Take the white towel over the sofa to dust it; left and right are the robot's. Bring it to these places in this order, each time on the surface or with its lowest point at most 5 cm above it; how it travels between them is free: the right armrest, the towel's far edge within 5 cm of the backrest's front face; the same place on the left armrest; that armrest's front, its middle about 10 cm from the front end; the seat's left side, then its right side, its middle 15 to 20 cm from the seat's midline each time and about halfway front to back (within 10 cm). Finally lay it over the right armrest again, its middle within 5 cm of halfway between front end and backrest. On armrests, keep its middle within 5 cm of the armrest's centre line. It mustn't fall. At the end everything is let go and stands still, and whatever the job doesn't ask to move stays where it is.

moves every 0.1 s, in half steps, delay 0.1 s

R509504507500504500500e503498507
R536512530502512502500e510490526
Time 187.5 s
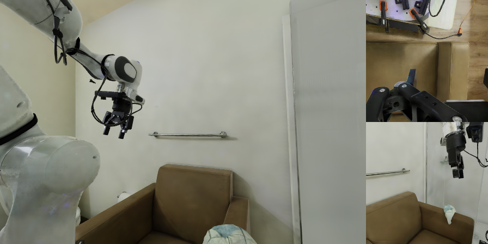C498 R424511406475596485410483540088e414440299

R578530559503526505500e524480556
R632552589503542505500e542470594
R688580606501556504500e563466627
R740612608498568502500e585468657
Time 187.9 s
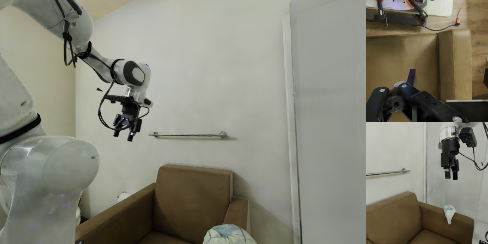C498 R435515413472596492416480551088e417438305

R684590577496550501500e570478624
R709610561494556499500e583490632
R743632539493564491500e596504636
R693600524493550491500e576506601
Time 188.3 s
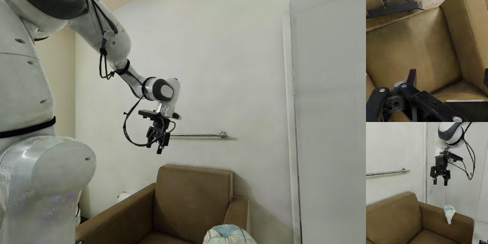C498 R467532424470595501436479574088e428435324

R724628492490556488500e592518609
R749648461486562484500e604532613
R692614465488548486500e580528585
R702630434484548483500e590540587
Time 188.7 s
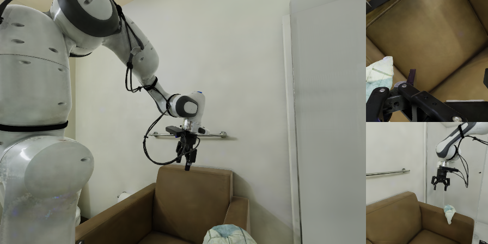C498 R501551422476597506460485590088e440437339

R703632414483548481500e593548581
R703632394481548479500e594552573
R675618389483542481500e586552562
R624584418486530486500e562542544
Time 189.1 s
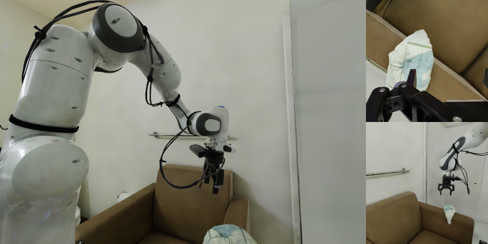C498 R530571407486599503482495598088e453443350

R571544460491518491500e535526526
R533514493495508493500
R515496506499504494500
R509490505
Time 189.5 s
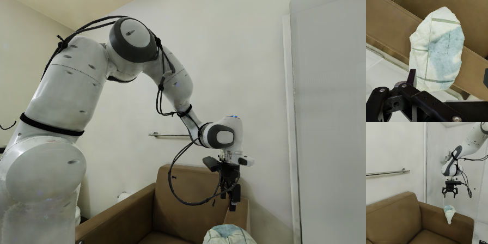C498 R541580399489599499491499600088e460447355

R506492503
R504494501
R502494500
R500494500
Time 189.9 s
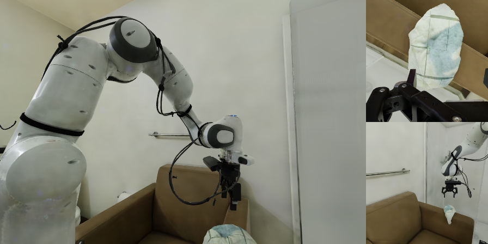C498 R542580400491600499491500600088e460447355

R498494500
R496496499
R496496499
R496496499
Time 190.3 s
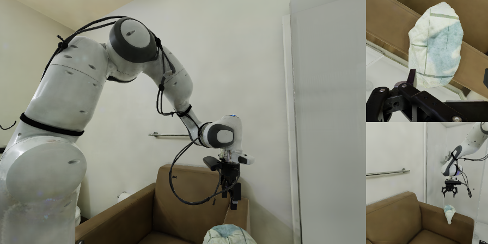C498 R543580400491600499492500600088e460447355

R496498499
R494500499
R494500497
R494502497
R496502497
R496500497
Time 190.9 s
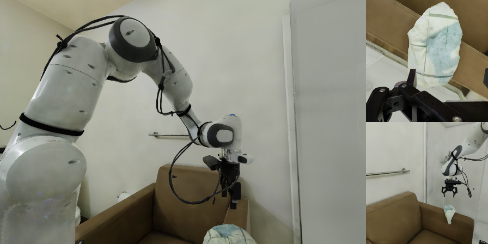C498 R542579400491600499492500600088e460447355

hold
hold
hold
hold
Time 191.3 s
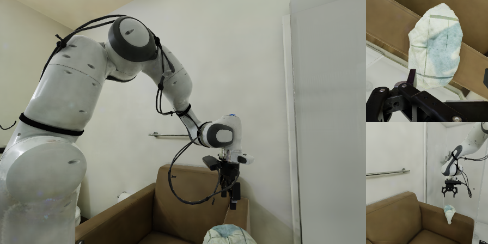C498 R542579400491600500492500600088e460447354

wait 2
R505530495499506496460
R508556489500510490460
R510574487500512488460
R508570489500510490460
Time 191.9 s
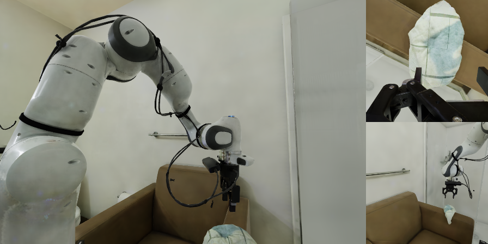C498 R542582399494600500495500600069e460447355

R509566495499508494460
R510558500499506496460
R512552504501506496460
R511548506500506498468
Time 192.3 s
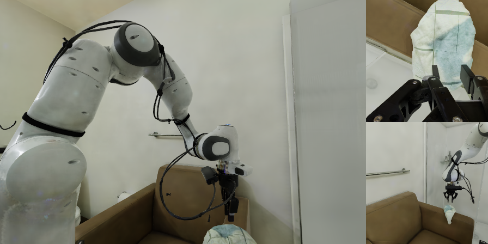C498 R542590397498600499498501600029e462449357

R509544505502506498478
R509538505502504498488
R510536504
R510532504
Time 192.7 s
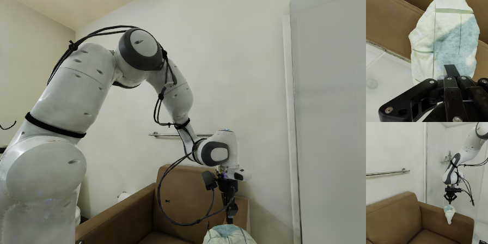C498 R542594397500600499499501600002e463451359

R510532504
R510532504
R512526502
R512522502
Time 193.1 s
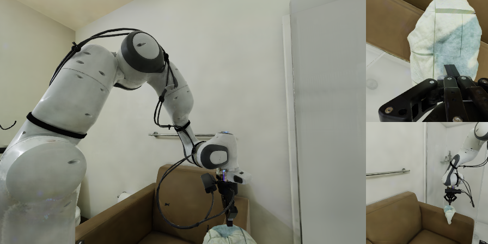C498 R542597397500600499500501600002e464452360

R512518502
R512516504
R512516504
R512514504
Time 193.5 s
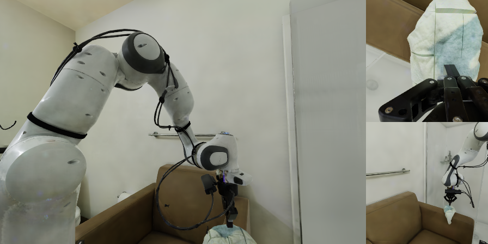C498 R542598397500600500501500600002e465453361

R512510504
R509506505
R507502505
R504500503
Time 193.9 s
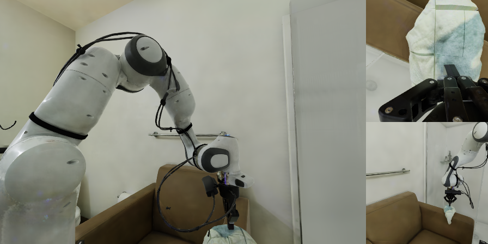C498 R543599397500600500500500600002e466454362

hold
hold
R496498499
R496498499
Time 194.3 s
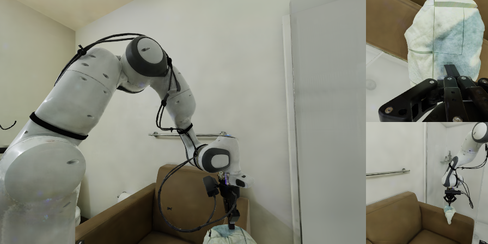C498 R544599397500600500500500600002e466454362

R496498499
R496498497
R496498497
R496498497
R496498497
R496508497
R496516497
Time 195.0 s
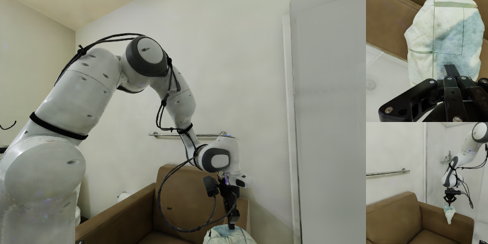C498 R544599397500600500500500600002e466454362

R496524497
R498530498
R500532498
R504530501
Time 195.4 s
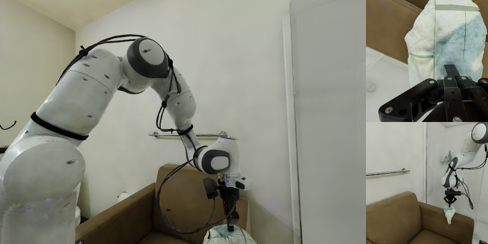C498 R543602397499600500500500600002e467455362

R504526499498500498540
R503522496498500498540
R501520492498500498540
R500518490498500498534
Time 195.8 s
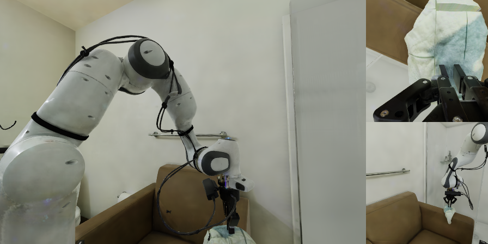C498 R543602397499600500500500600019e467456363

R498514488498500498525
R497512483498500498515
R497508483502500498506
R496502485507500497500
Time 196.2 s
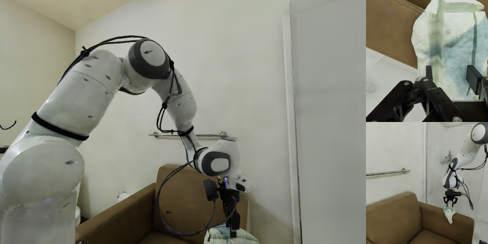C498 R543603396499600500501500600049e468456362

R500500490521500497500
R499496494533500497500
R501494496541500498491
R505492497543500497491
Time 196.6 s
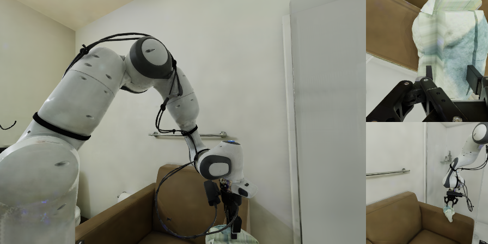C498 R544604397498599512501488599048e471456359

R506492503531500497500
R507494509519500495500
R500496512507498495500
R499500518497498495500
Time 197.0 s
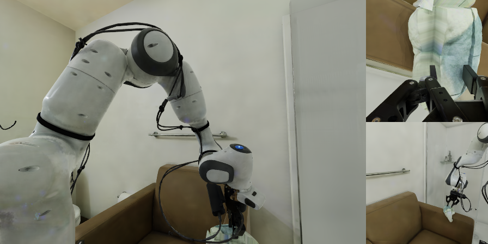C498 R545603397498596529501471596040e475455351

R501504518488500496500
R504504513488500496500
R507508509476502496500
R509514505464504496500
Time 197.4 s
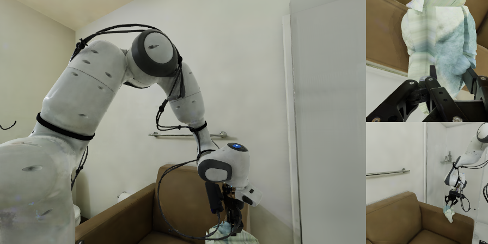C498 R545603400499596526499473596040e474455353

R510518502456504499505
R508520501456504499505
R509518497460504500500
R512516490464504498500
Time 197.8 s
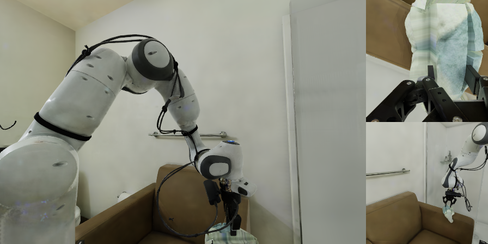C498 R544604401499600509499491600045e471457361

R512512486474504500460
R512510486482504499460
R512508486488504498460
R510506487490504498468
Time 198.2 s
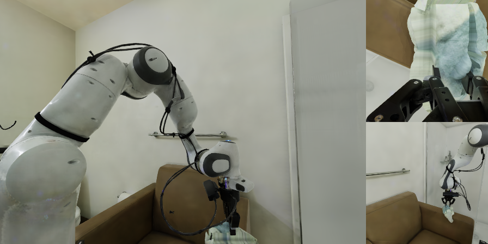C498 R545605401499600499499501600030e469459366

R507506491490504498471
R507504491490502498471
R507506493492502499471
R505506495
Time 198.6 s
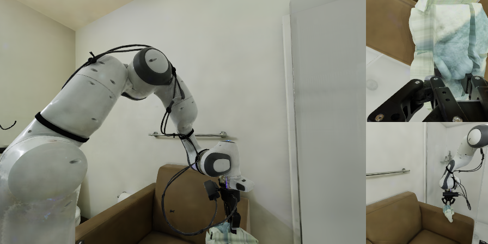C498 R546605400500600496500504600029e469459367

R503504494
R503504496
R501502496
R501502496
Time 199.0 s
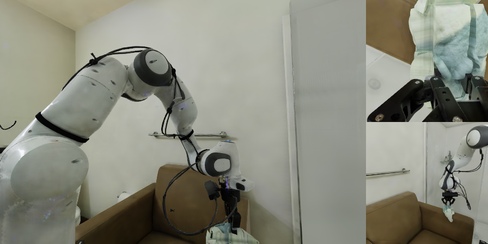C498 R546606400500600494501506600029e468460368

hold
hold
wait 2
R501460504
R502418510
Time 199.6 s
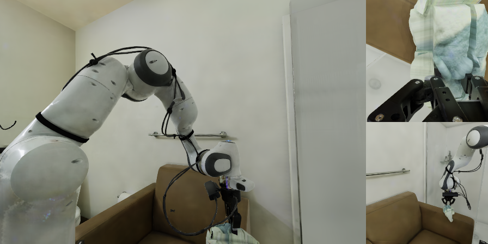C498 R546606399500600494501506600029e468460368

R513386536502496500490
R518362566506494499490
R521382588510490500490
R521412598510490500490
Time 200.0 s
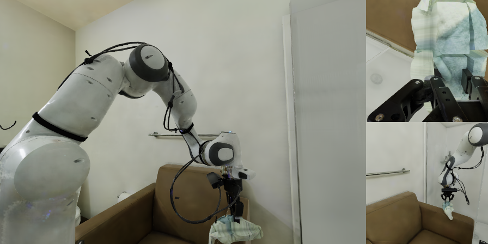C498 R550594403500600493498507600029e466457367

R524444597508488499490
R525470599506486499490
R531484604506486499490
R534494606506484499490
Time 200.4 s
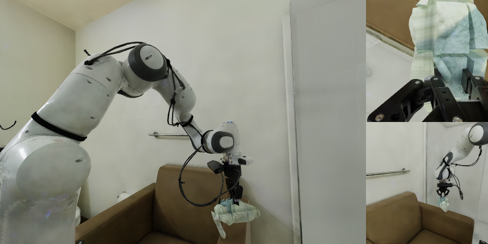C498 R554586416502600496494504600029e465458367

R538496609508484501490
R540494609508482501490
R541492612510482502490
R543490612510482502490
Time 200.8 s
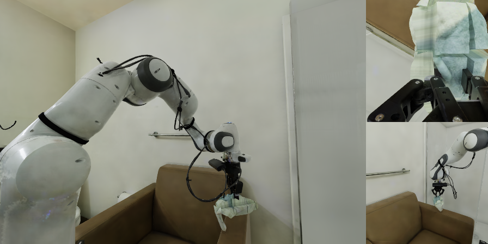C498 R559587429503600497488504599029e469464373

R543490614510482502490
R543490614512482502490
R524488617512482502490
R506486620512484502490
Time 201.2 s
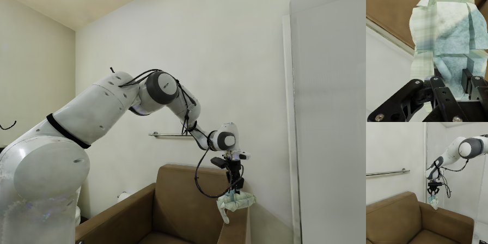C498 R565587442505600498481503598029e473473378

R495486596512486504490
R466482578512490504490
R440478562510494504490
R417474554510496504490
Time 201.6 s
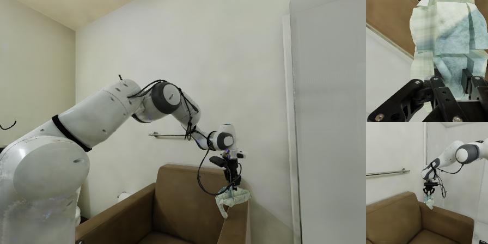C498 R564587453505600500476501597029e474479381

R399470553510498504490
R387466547510500504490
R386462541512500502490
R385458535512500502490
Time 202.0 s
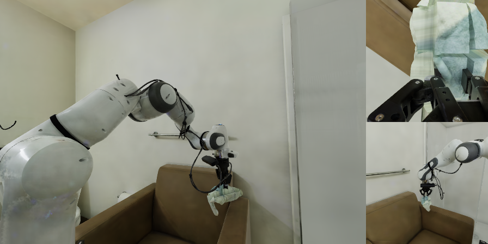C498 R553588460504600500475501597029e469477383

R384458531512500502490
R384460529512500502490
R384460529512500500490
R384462531512502500490
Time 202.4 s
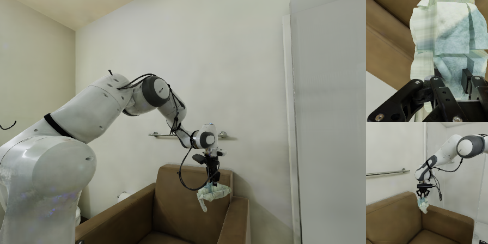C498 R539586466504600502474499597029e463472384

R384462529510502500490
R386464529510500500490
R388464529510500500490
R390464530510500502490
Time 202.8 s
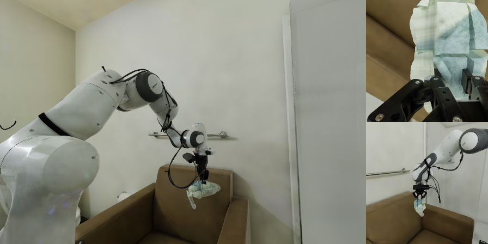C498 R525585471504600503475498597029e456467384

R390466532510500502490
R392466534512500500490
R394466534512500500490
R392468534510500500490
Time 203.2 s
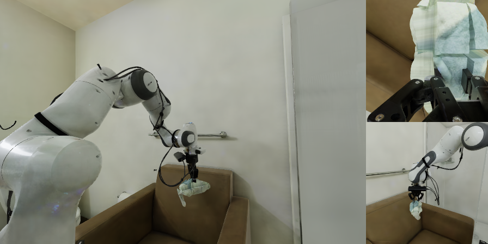C498 R511584476504600504475497597029e450465384

R392468534510500502490
R393470536510500502490
R395470536512500502490
R397472539512500502490
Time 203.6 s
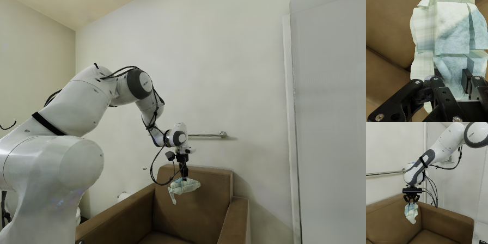C498 R497584482504600505475496597029e445464385

R399472537512500502490
R399472539510500502490
R399472541510500502490
R398474543510500502490
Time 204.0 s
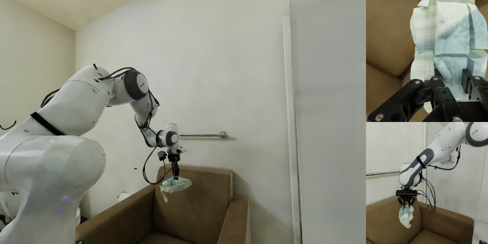C498 R483584488504600507475494597029e441463386

R400474547512500502490
R403476552512500502490
R406478556512500502490
R408480561512500504490
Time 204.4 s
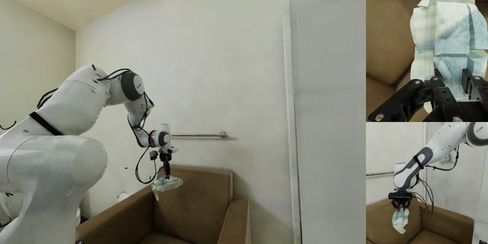C498 R470584493503600508475493597029e436464387

R407486565510500504490
R409490567510500504490
R408492569510500504490
R406494569510500504490
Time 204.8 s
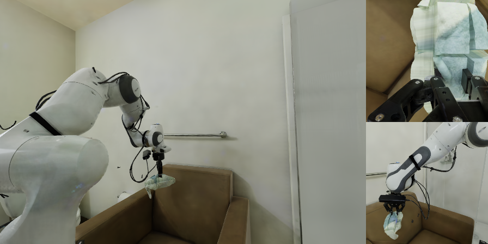C498 R457583500503599511475490596029e432466389

R408494569508500503490
R408492569508500503490
R406492569508500503490
R407492565505500505490
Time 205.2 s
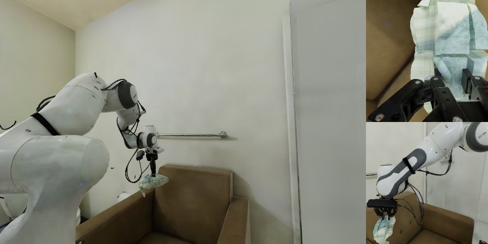C498 R445585508502599513475488596029e428470392

R409492563505500505490
R416490558505500505490
R427488553505500505490
R436488547503500505490
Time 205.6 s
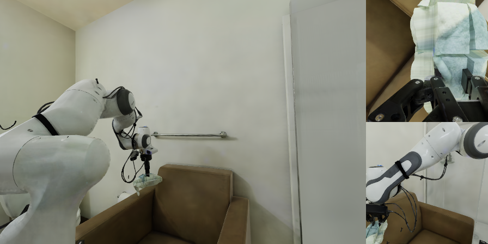C498 R433586515502599515475486596029e424476396

R445486540
R454484533
R459484530503500505490
R462482524503500505490
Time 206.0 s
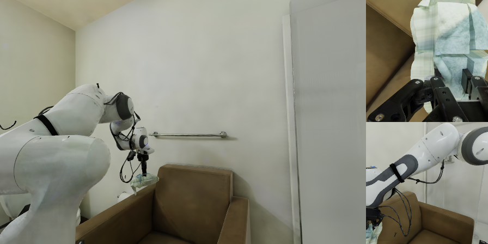C498 R427587520502599515475486596029e422480398

R464482523503500505490
R462482521503500507490
R463480519503500507490
R465480519503500507490
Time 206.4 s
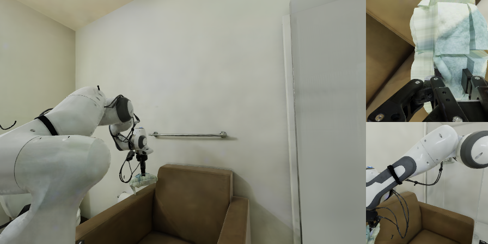C498 R424588522502599516475485596029e421483399

R469480515
R474480512
R476480509
R477480507
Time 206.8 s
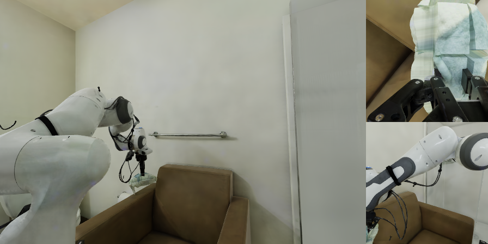C498 R423588523501599517475484596029e421484399

R481482505
R488486502
R494490499
R499494496
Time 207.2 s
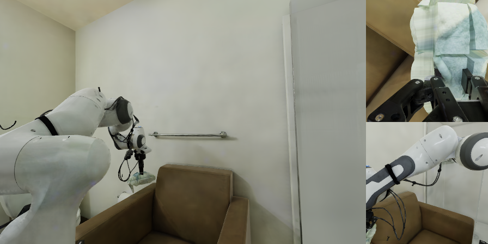C498 R420586524500598518475483595029e420484400

R501496494
R501498494
R499498494
R497496493
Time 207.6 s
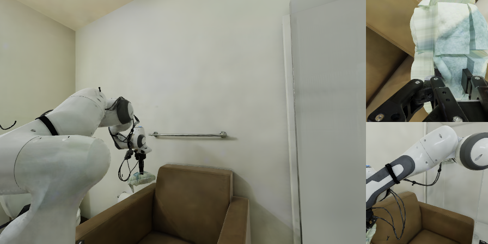C498 R421586525500598518476483595029e421484400

R497496493
R499498494
R501500494
R501502494
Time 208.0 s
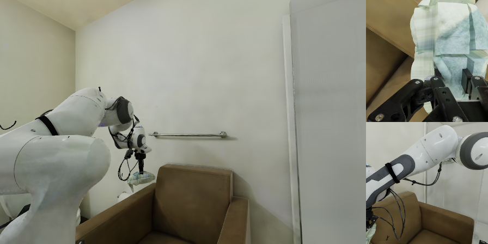C498 R420585525499598518476483596029e421484399

R501502496
hold
hold
R486500474498498498490
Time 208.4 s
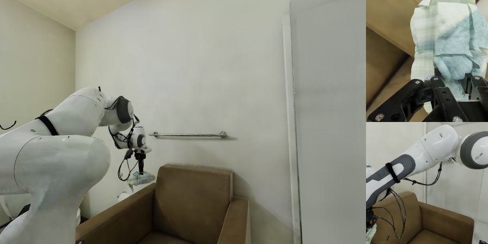C498 R420586524499599517476483596029e421483399

R474500447
R464498430496498499490
R460496419
R461494413498500498490
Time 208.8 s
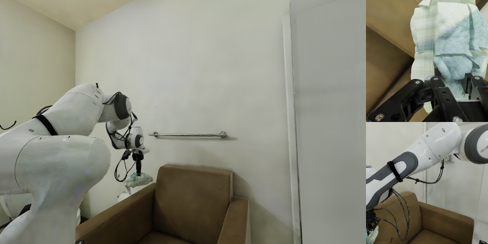C498 R416586517499599514474486596029e419478397

R463494411
R463494409498504498490
R465492410
R469492412501506496490
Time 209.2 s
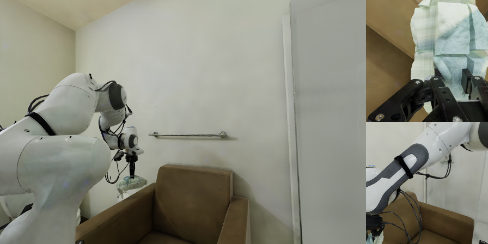C498 R409586503498599510473490596029e416469390

R471492415501506496490
R470492417501504496490
R472490421503504494490
R471490423503504494490
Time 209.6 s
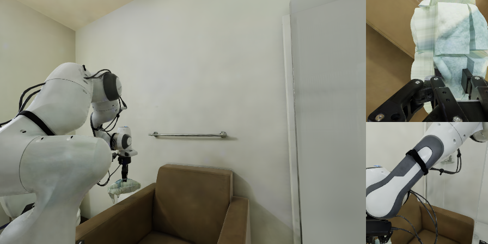C498 R402587489497600506473493596029e414461383

R471490425503504494490
R473490427503504494490
R473490429503504494490
R472488431503504494490
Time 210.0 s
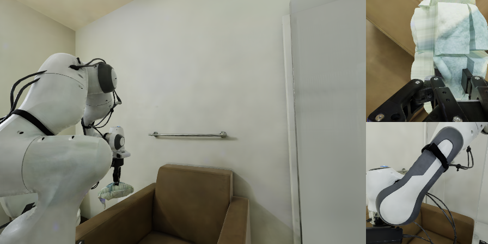C498 R396587474498600503473496596029e413454376

R470488435505504495490
R469488437505506497490
R467488436505506497490
R467488438505504497490
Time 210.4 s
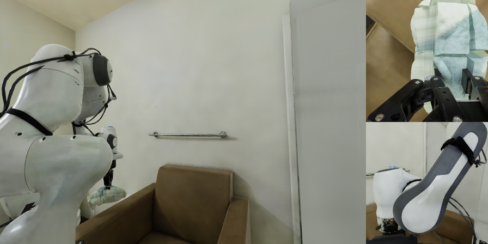C498 R390587460498600500473500596029e412450369

R465488438505504497490
R461486439505504497490
R462486444507504497490
R481486463506504499490
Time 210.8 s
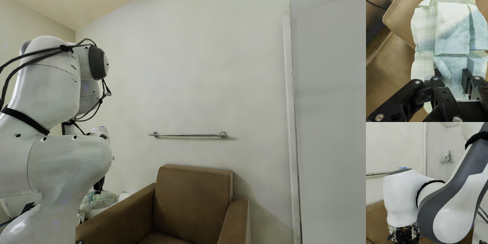C498 R384587446499600497473503596029e412446363

R503486480508504499490
R542486504508504499490
R572486521510506500490
R590484532510504500490
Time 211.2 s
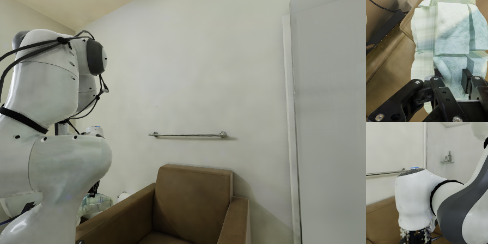C498 R385587438499600495474504596029e414443358

R602484536510502500490
R602484536510500498490
R600484536510500498490
R598490535510498498490
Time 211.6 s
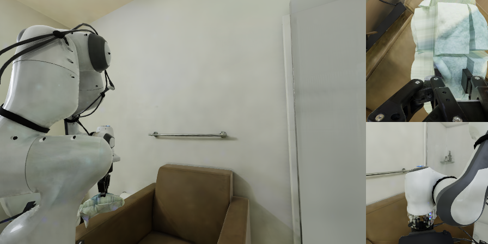C498 R399586438499600495476504597029e418441356

R597496537510498500490
R599500540508498499490
R592518549508498499490
R583534555506500499490
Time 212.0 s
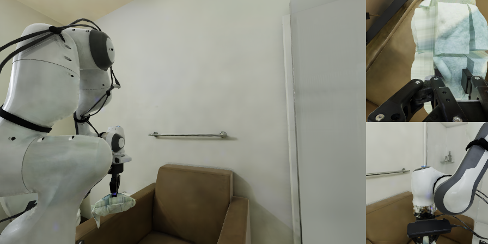C498 R413587438499600496475504597029e421441356

R573550562506500499490
R558572570
R544588580505500497490
R535596586503500496490
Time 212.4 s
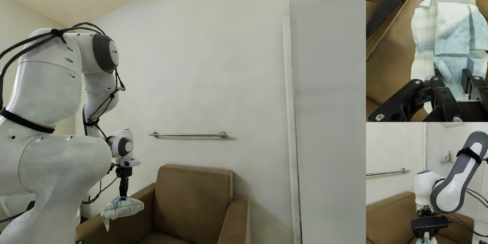C498 R423593438498600495475504597029e423443361

R528602591
R524606595502500498490
R522608594502500498490
R522610594502500498490
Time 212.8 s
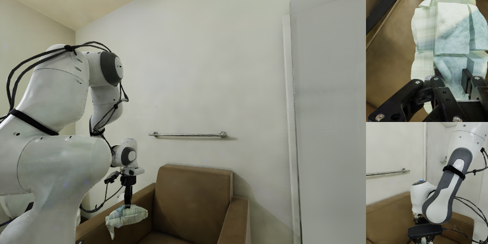C498 R426605443499600493475506597029e421451373

R522612594502500500490
R520612592502500500490
R520614592
R520614590502500498490
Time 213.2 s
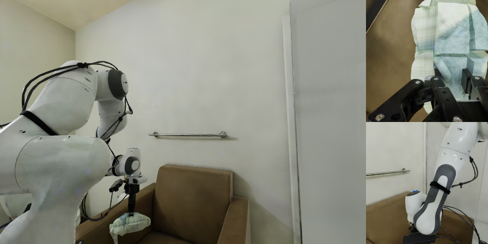C498 R429618448499600490475509596029e421461385

R519612588
R516590577
R515580573504498501490
R514570569
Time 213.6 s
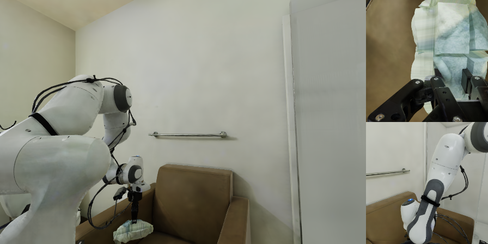C498 R430631453499599489475511596029e422472393

R514564565
R513560561
R512554554504500501490
R510548552
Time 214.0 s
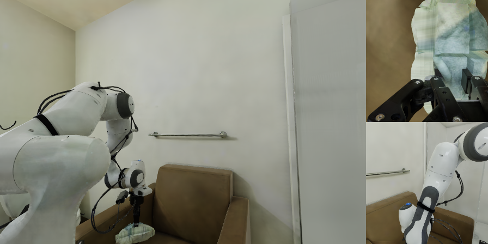C498 R431637457499599488475511596029e423478397

R509544548
R507542546
R507538544
R508536542
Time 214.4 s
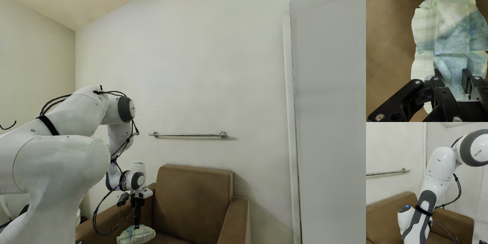C498 R432641459499599489475511596029e423482399

R508536540502500500490
R508530538
R507526535
R507522533
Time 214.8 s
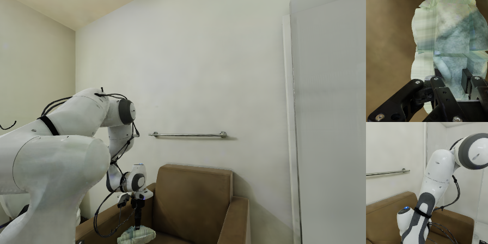C498 R432643460499599489475511596029e423484400

R507520531
R507520531
R506518529
R504512527
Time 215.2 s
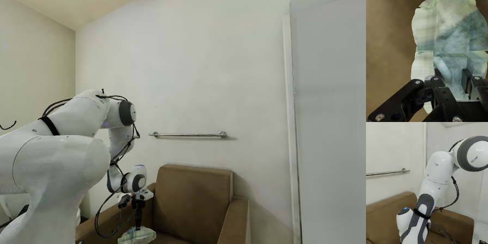C498 R433644461499599488475511596029e423486401

R501504520
R498498514
R497494506
R498494500
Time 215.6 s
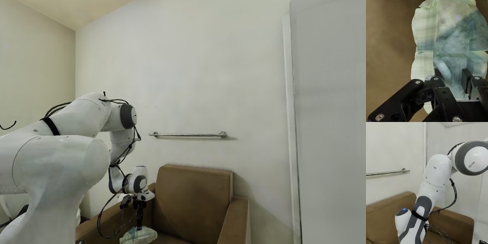C498 R433646464499599489475510596029e424489402

R499496496
R501496494
R501496494
R501496494
R501496494
R501496494
R501496494
R501496496
R501496496
R500494498
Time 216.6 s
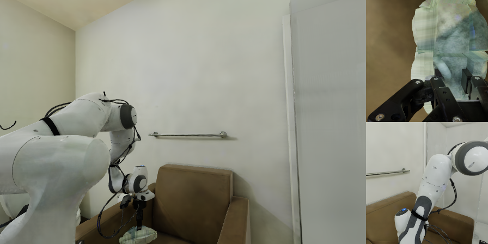C498 R433646464499599489475510596029e424489402

R526494486
R555494474
R572496467
R587496463504500501490
R591496463
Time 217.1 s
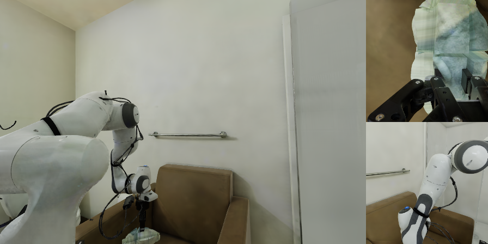C498 R440646460498599488475512596029e427487401

R587496463506500501490
R582496464
R580496466506500503490
R578496467506500503490
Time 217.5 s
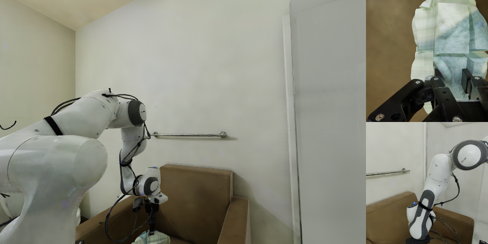C498 R454646453497599488475511596029e436485400

R580496468506500501490
R580496468506500501490
R580496470506500501490
R580496470508500501490
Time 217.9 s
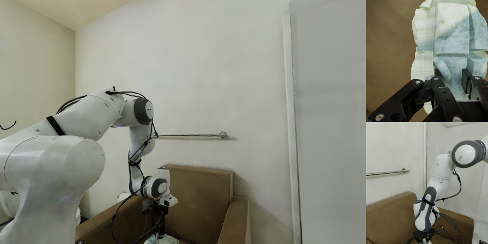C498 R467646447496599487475511596029e444484398

R582496470508498499490
R582498470506498499490
R582498470506498499490
R583498470506498499490
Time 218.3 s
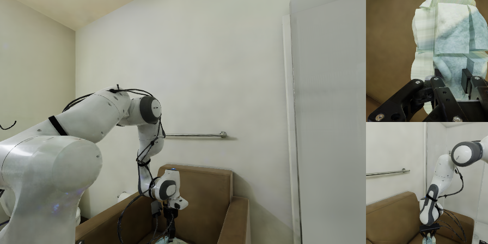C498 R480645440494599488475510596028e452483395

R583498470506498499490
R585498471
R585498471
R587500473506498499490
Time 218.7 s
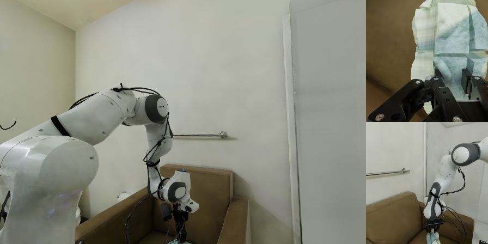C498 R493645433493599489475509596028e460483392

R589500475
R591500476
R590502480
R573476489
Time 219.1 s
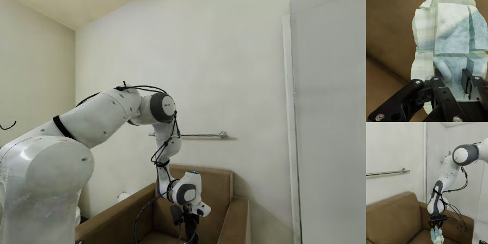C498 R506645426492599491476507597028e467483388

R557450497505498497490
R536408505505498497490
R521374509505498495490
R510352504505496495490
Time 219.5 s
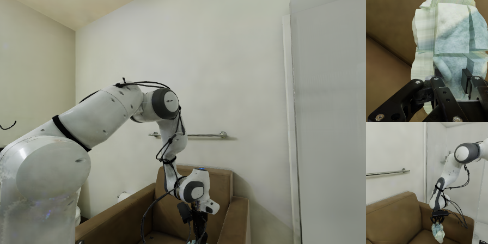C498 R515638425494600494476504597028e470479383

R505340495503496494490
R504338486503498494490
R504340484503498492490
R513346480503498492490
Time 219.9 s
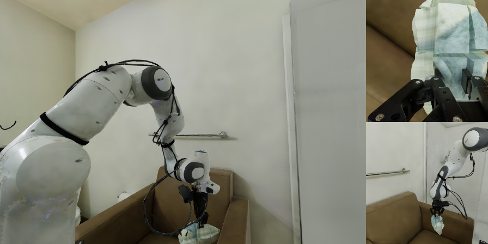C498 R516616427495600498476501597028e465464375

R519350479502498490490
R541380470501498492490
R558410462499498492490
R569436458499498494490
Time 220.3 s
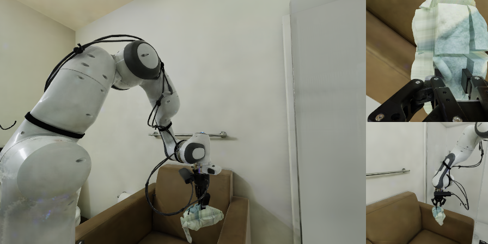C498 R520595425497600500475499597028e458452365

R582466454
R590484453
R596494458
R601510465
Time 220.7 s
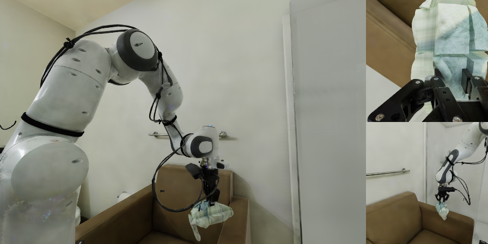C498 R529589416498600501475499597028e459449360

R603526473
R585532487
R571544499
R557548509
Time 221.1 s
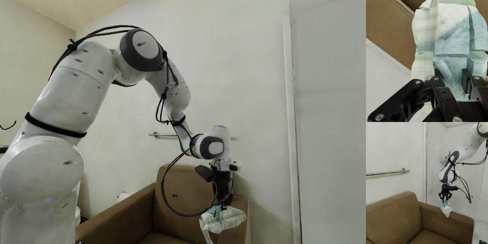C498 R539590409499600500475499597028e463451359

R550552514
R550552516
R546540517
R548538518
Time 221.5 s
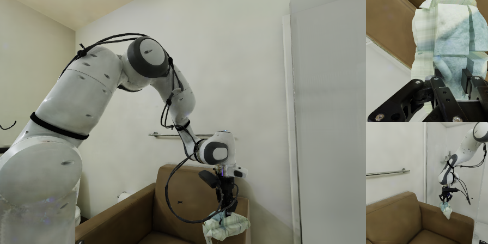C498 R542596408497600499475500597028e467455361

R548536519503500494490
R546536519503500492490
R543532521503500492490
R541530521503500492490
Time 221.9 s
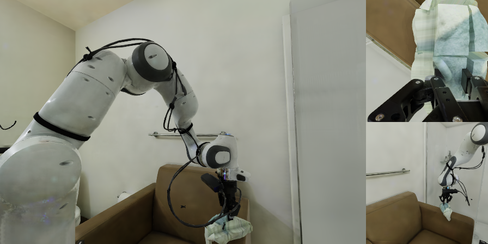C498 R544599407497600499475500597028e469457363

R539530520503500494490
R539530520503500494490
R542530519503500492490
R542530519503500492490
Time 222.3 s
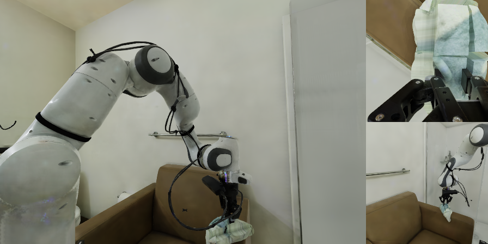C498 R545602407497600499475500597028e471459364

R537524520503500492490
R535520520503500494490
R533516521503500494490
R531514521503500494490
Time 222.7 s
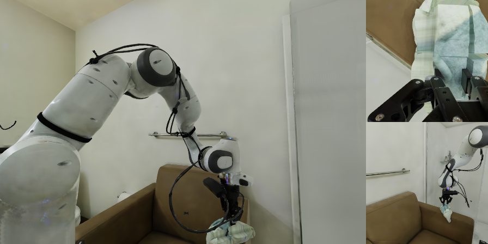C498 R546603407497600499475500597028e472460364

R531514521501500494490
R529514519501500494490
R526514516501500494490
R519512511
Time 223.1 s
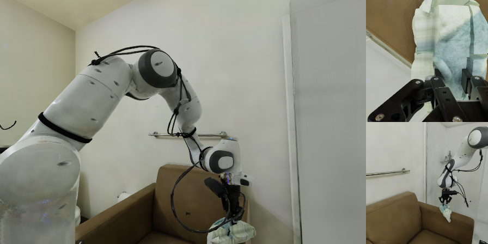C498 R548604409498600499475500597028e473461365

R511508506
R504504503
hold
hold
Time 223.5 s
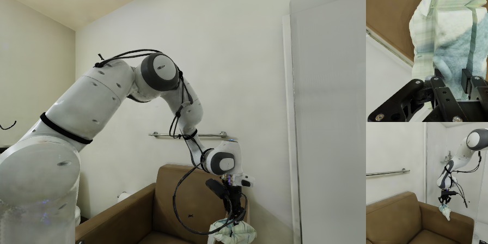C498 R550605410499600500474500597028e474463366

hold
R498500498500502500517
R498500498500502500517
R498500498500502500517
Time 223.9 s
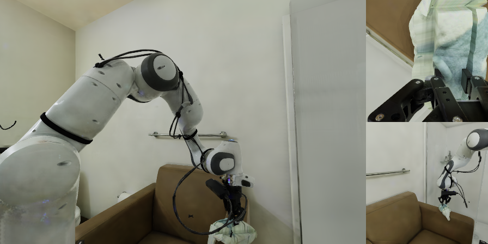C498 R551605410500600500474500597032e474463366

R496498497500500500509
R496498497
R496496497
R496496497
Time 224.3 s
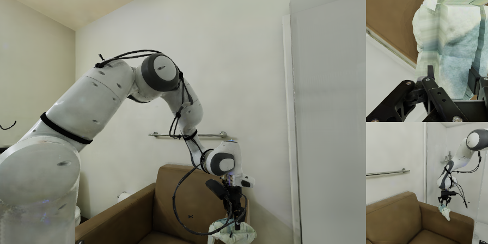C498 R551606410500600500475500597045e474463366

R496496497
R496496497
R496496497
R496496497
R496490497
R496482497
R496472497
R496464497
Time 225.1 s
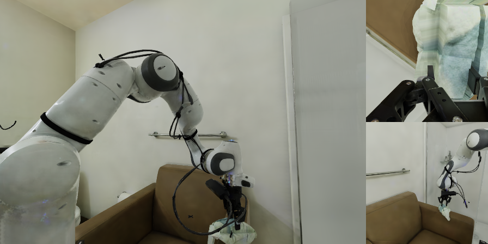C498 R551605410500600500475500597045e474463366

R495452495
R491446493
R487428490497502504540
R488412488497502504540
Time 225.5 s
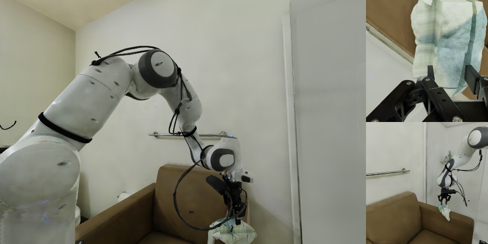C498 R552600411501600501474499597047e472460364

R488396486495502503539
R486386484495500503529
R484382485495500503520
R482382487495500503510
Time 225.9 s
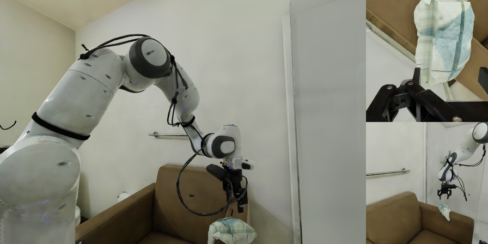C498 R553587411502600501474499597082e468454360

R480416487
R481450489
R481480489495502503500
R483496489495502505500
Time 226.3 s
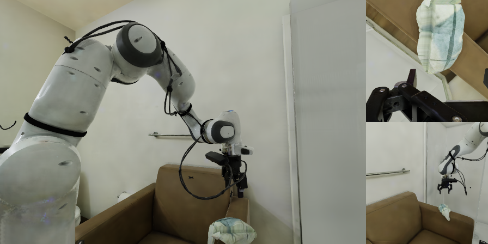C498 R552574411502600502474499597088e463449356

R485500490495502505500
R489498490
R493496495
R496494497
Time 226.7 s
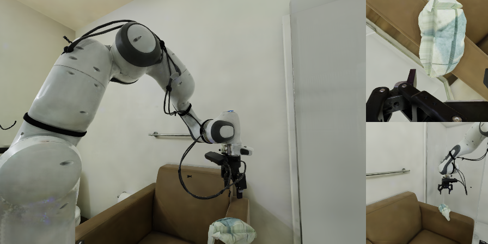C498 R551575410500600500475500597088e462449356

R498494500
R500494502
R502496502
hold
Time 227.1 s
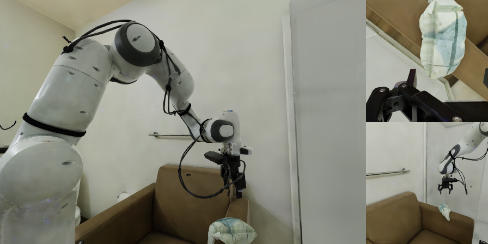C498 R550574409499600499475500597088e462449356

hold
hold
hold
hold
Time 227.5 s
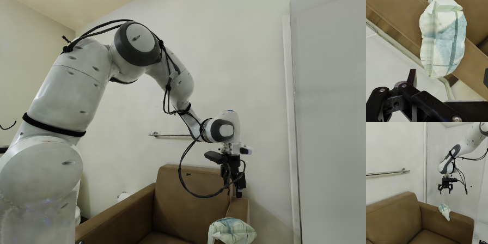C498 R550574409499600499475500597088e462449356

hold
hold
hold
hold
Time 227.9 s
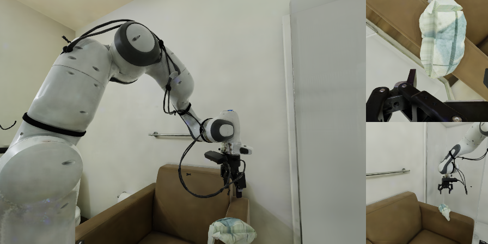C498 R550574409500600499475500597088e462449356

hold
hold
hold
hold
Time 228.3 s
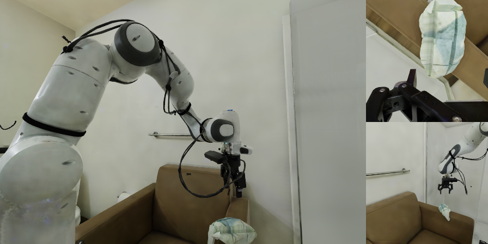C498 R550574410500600499475500597088e462449356

done
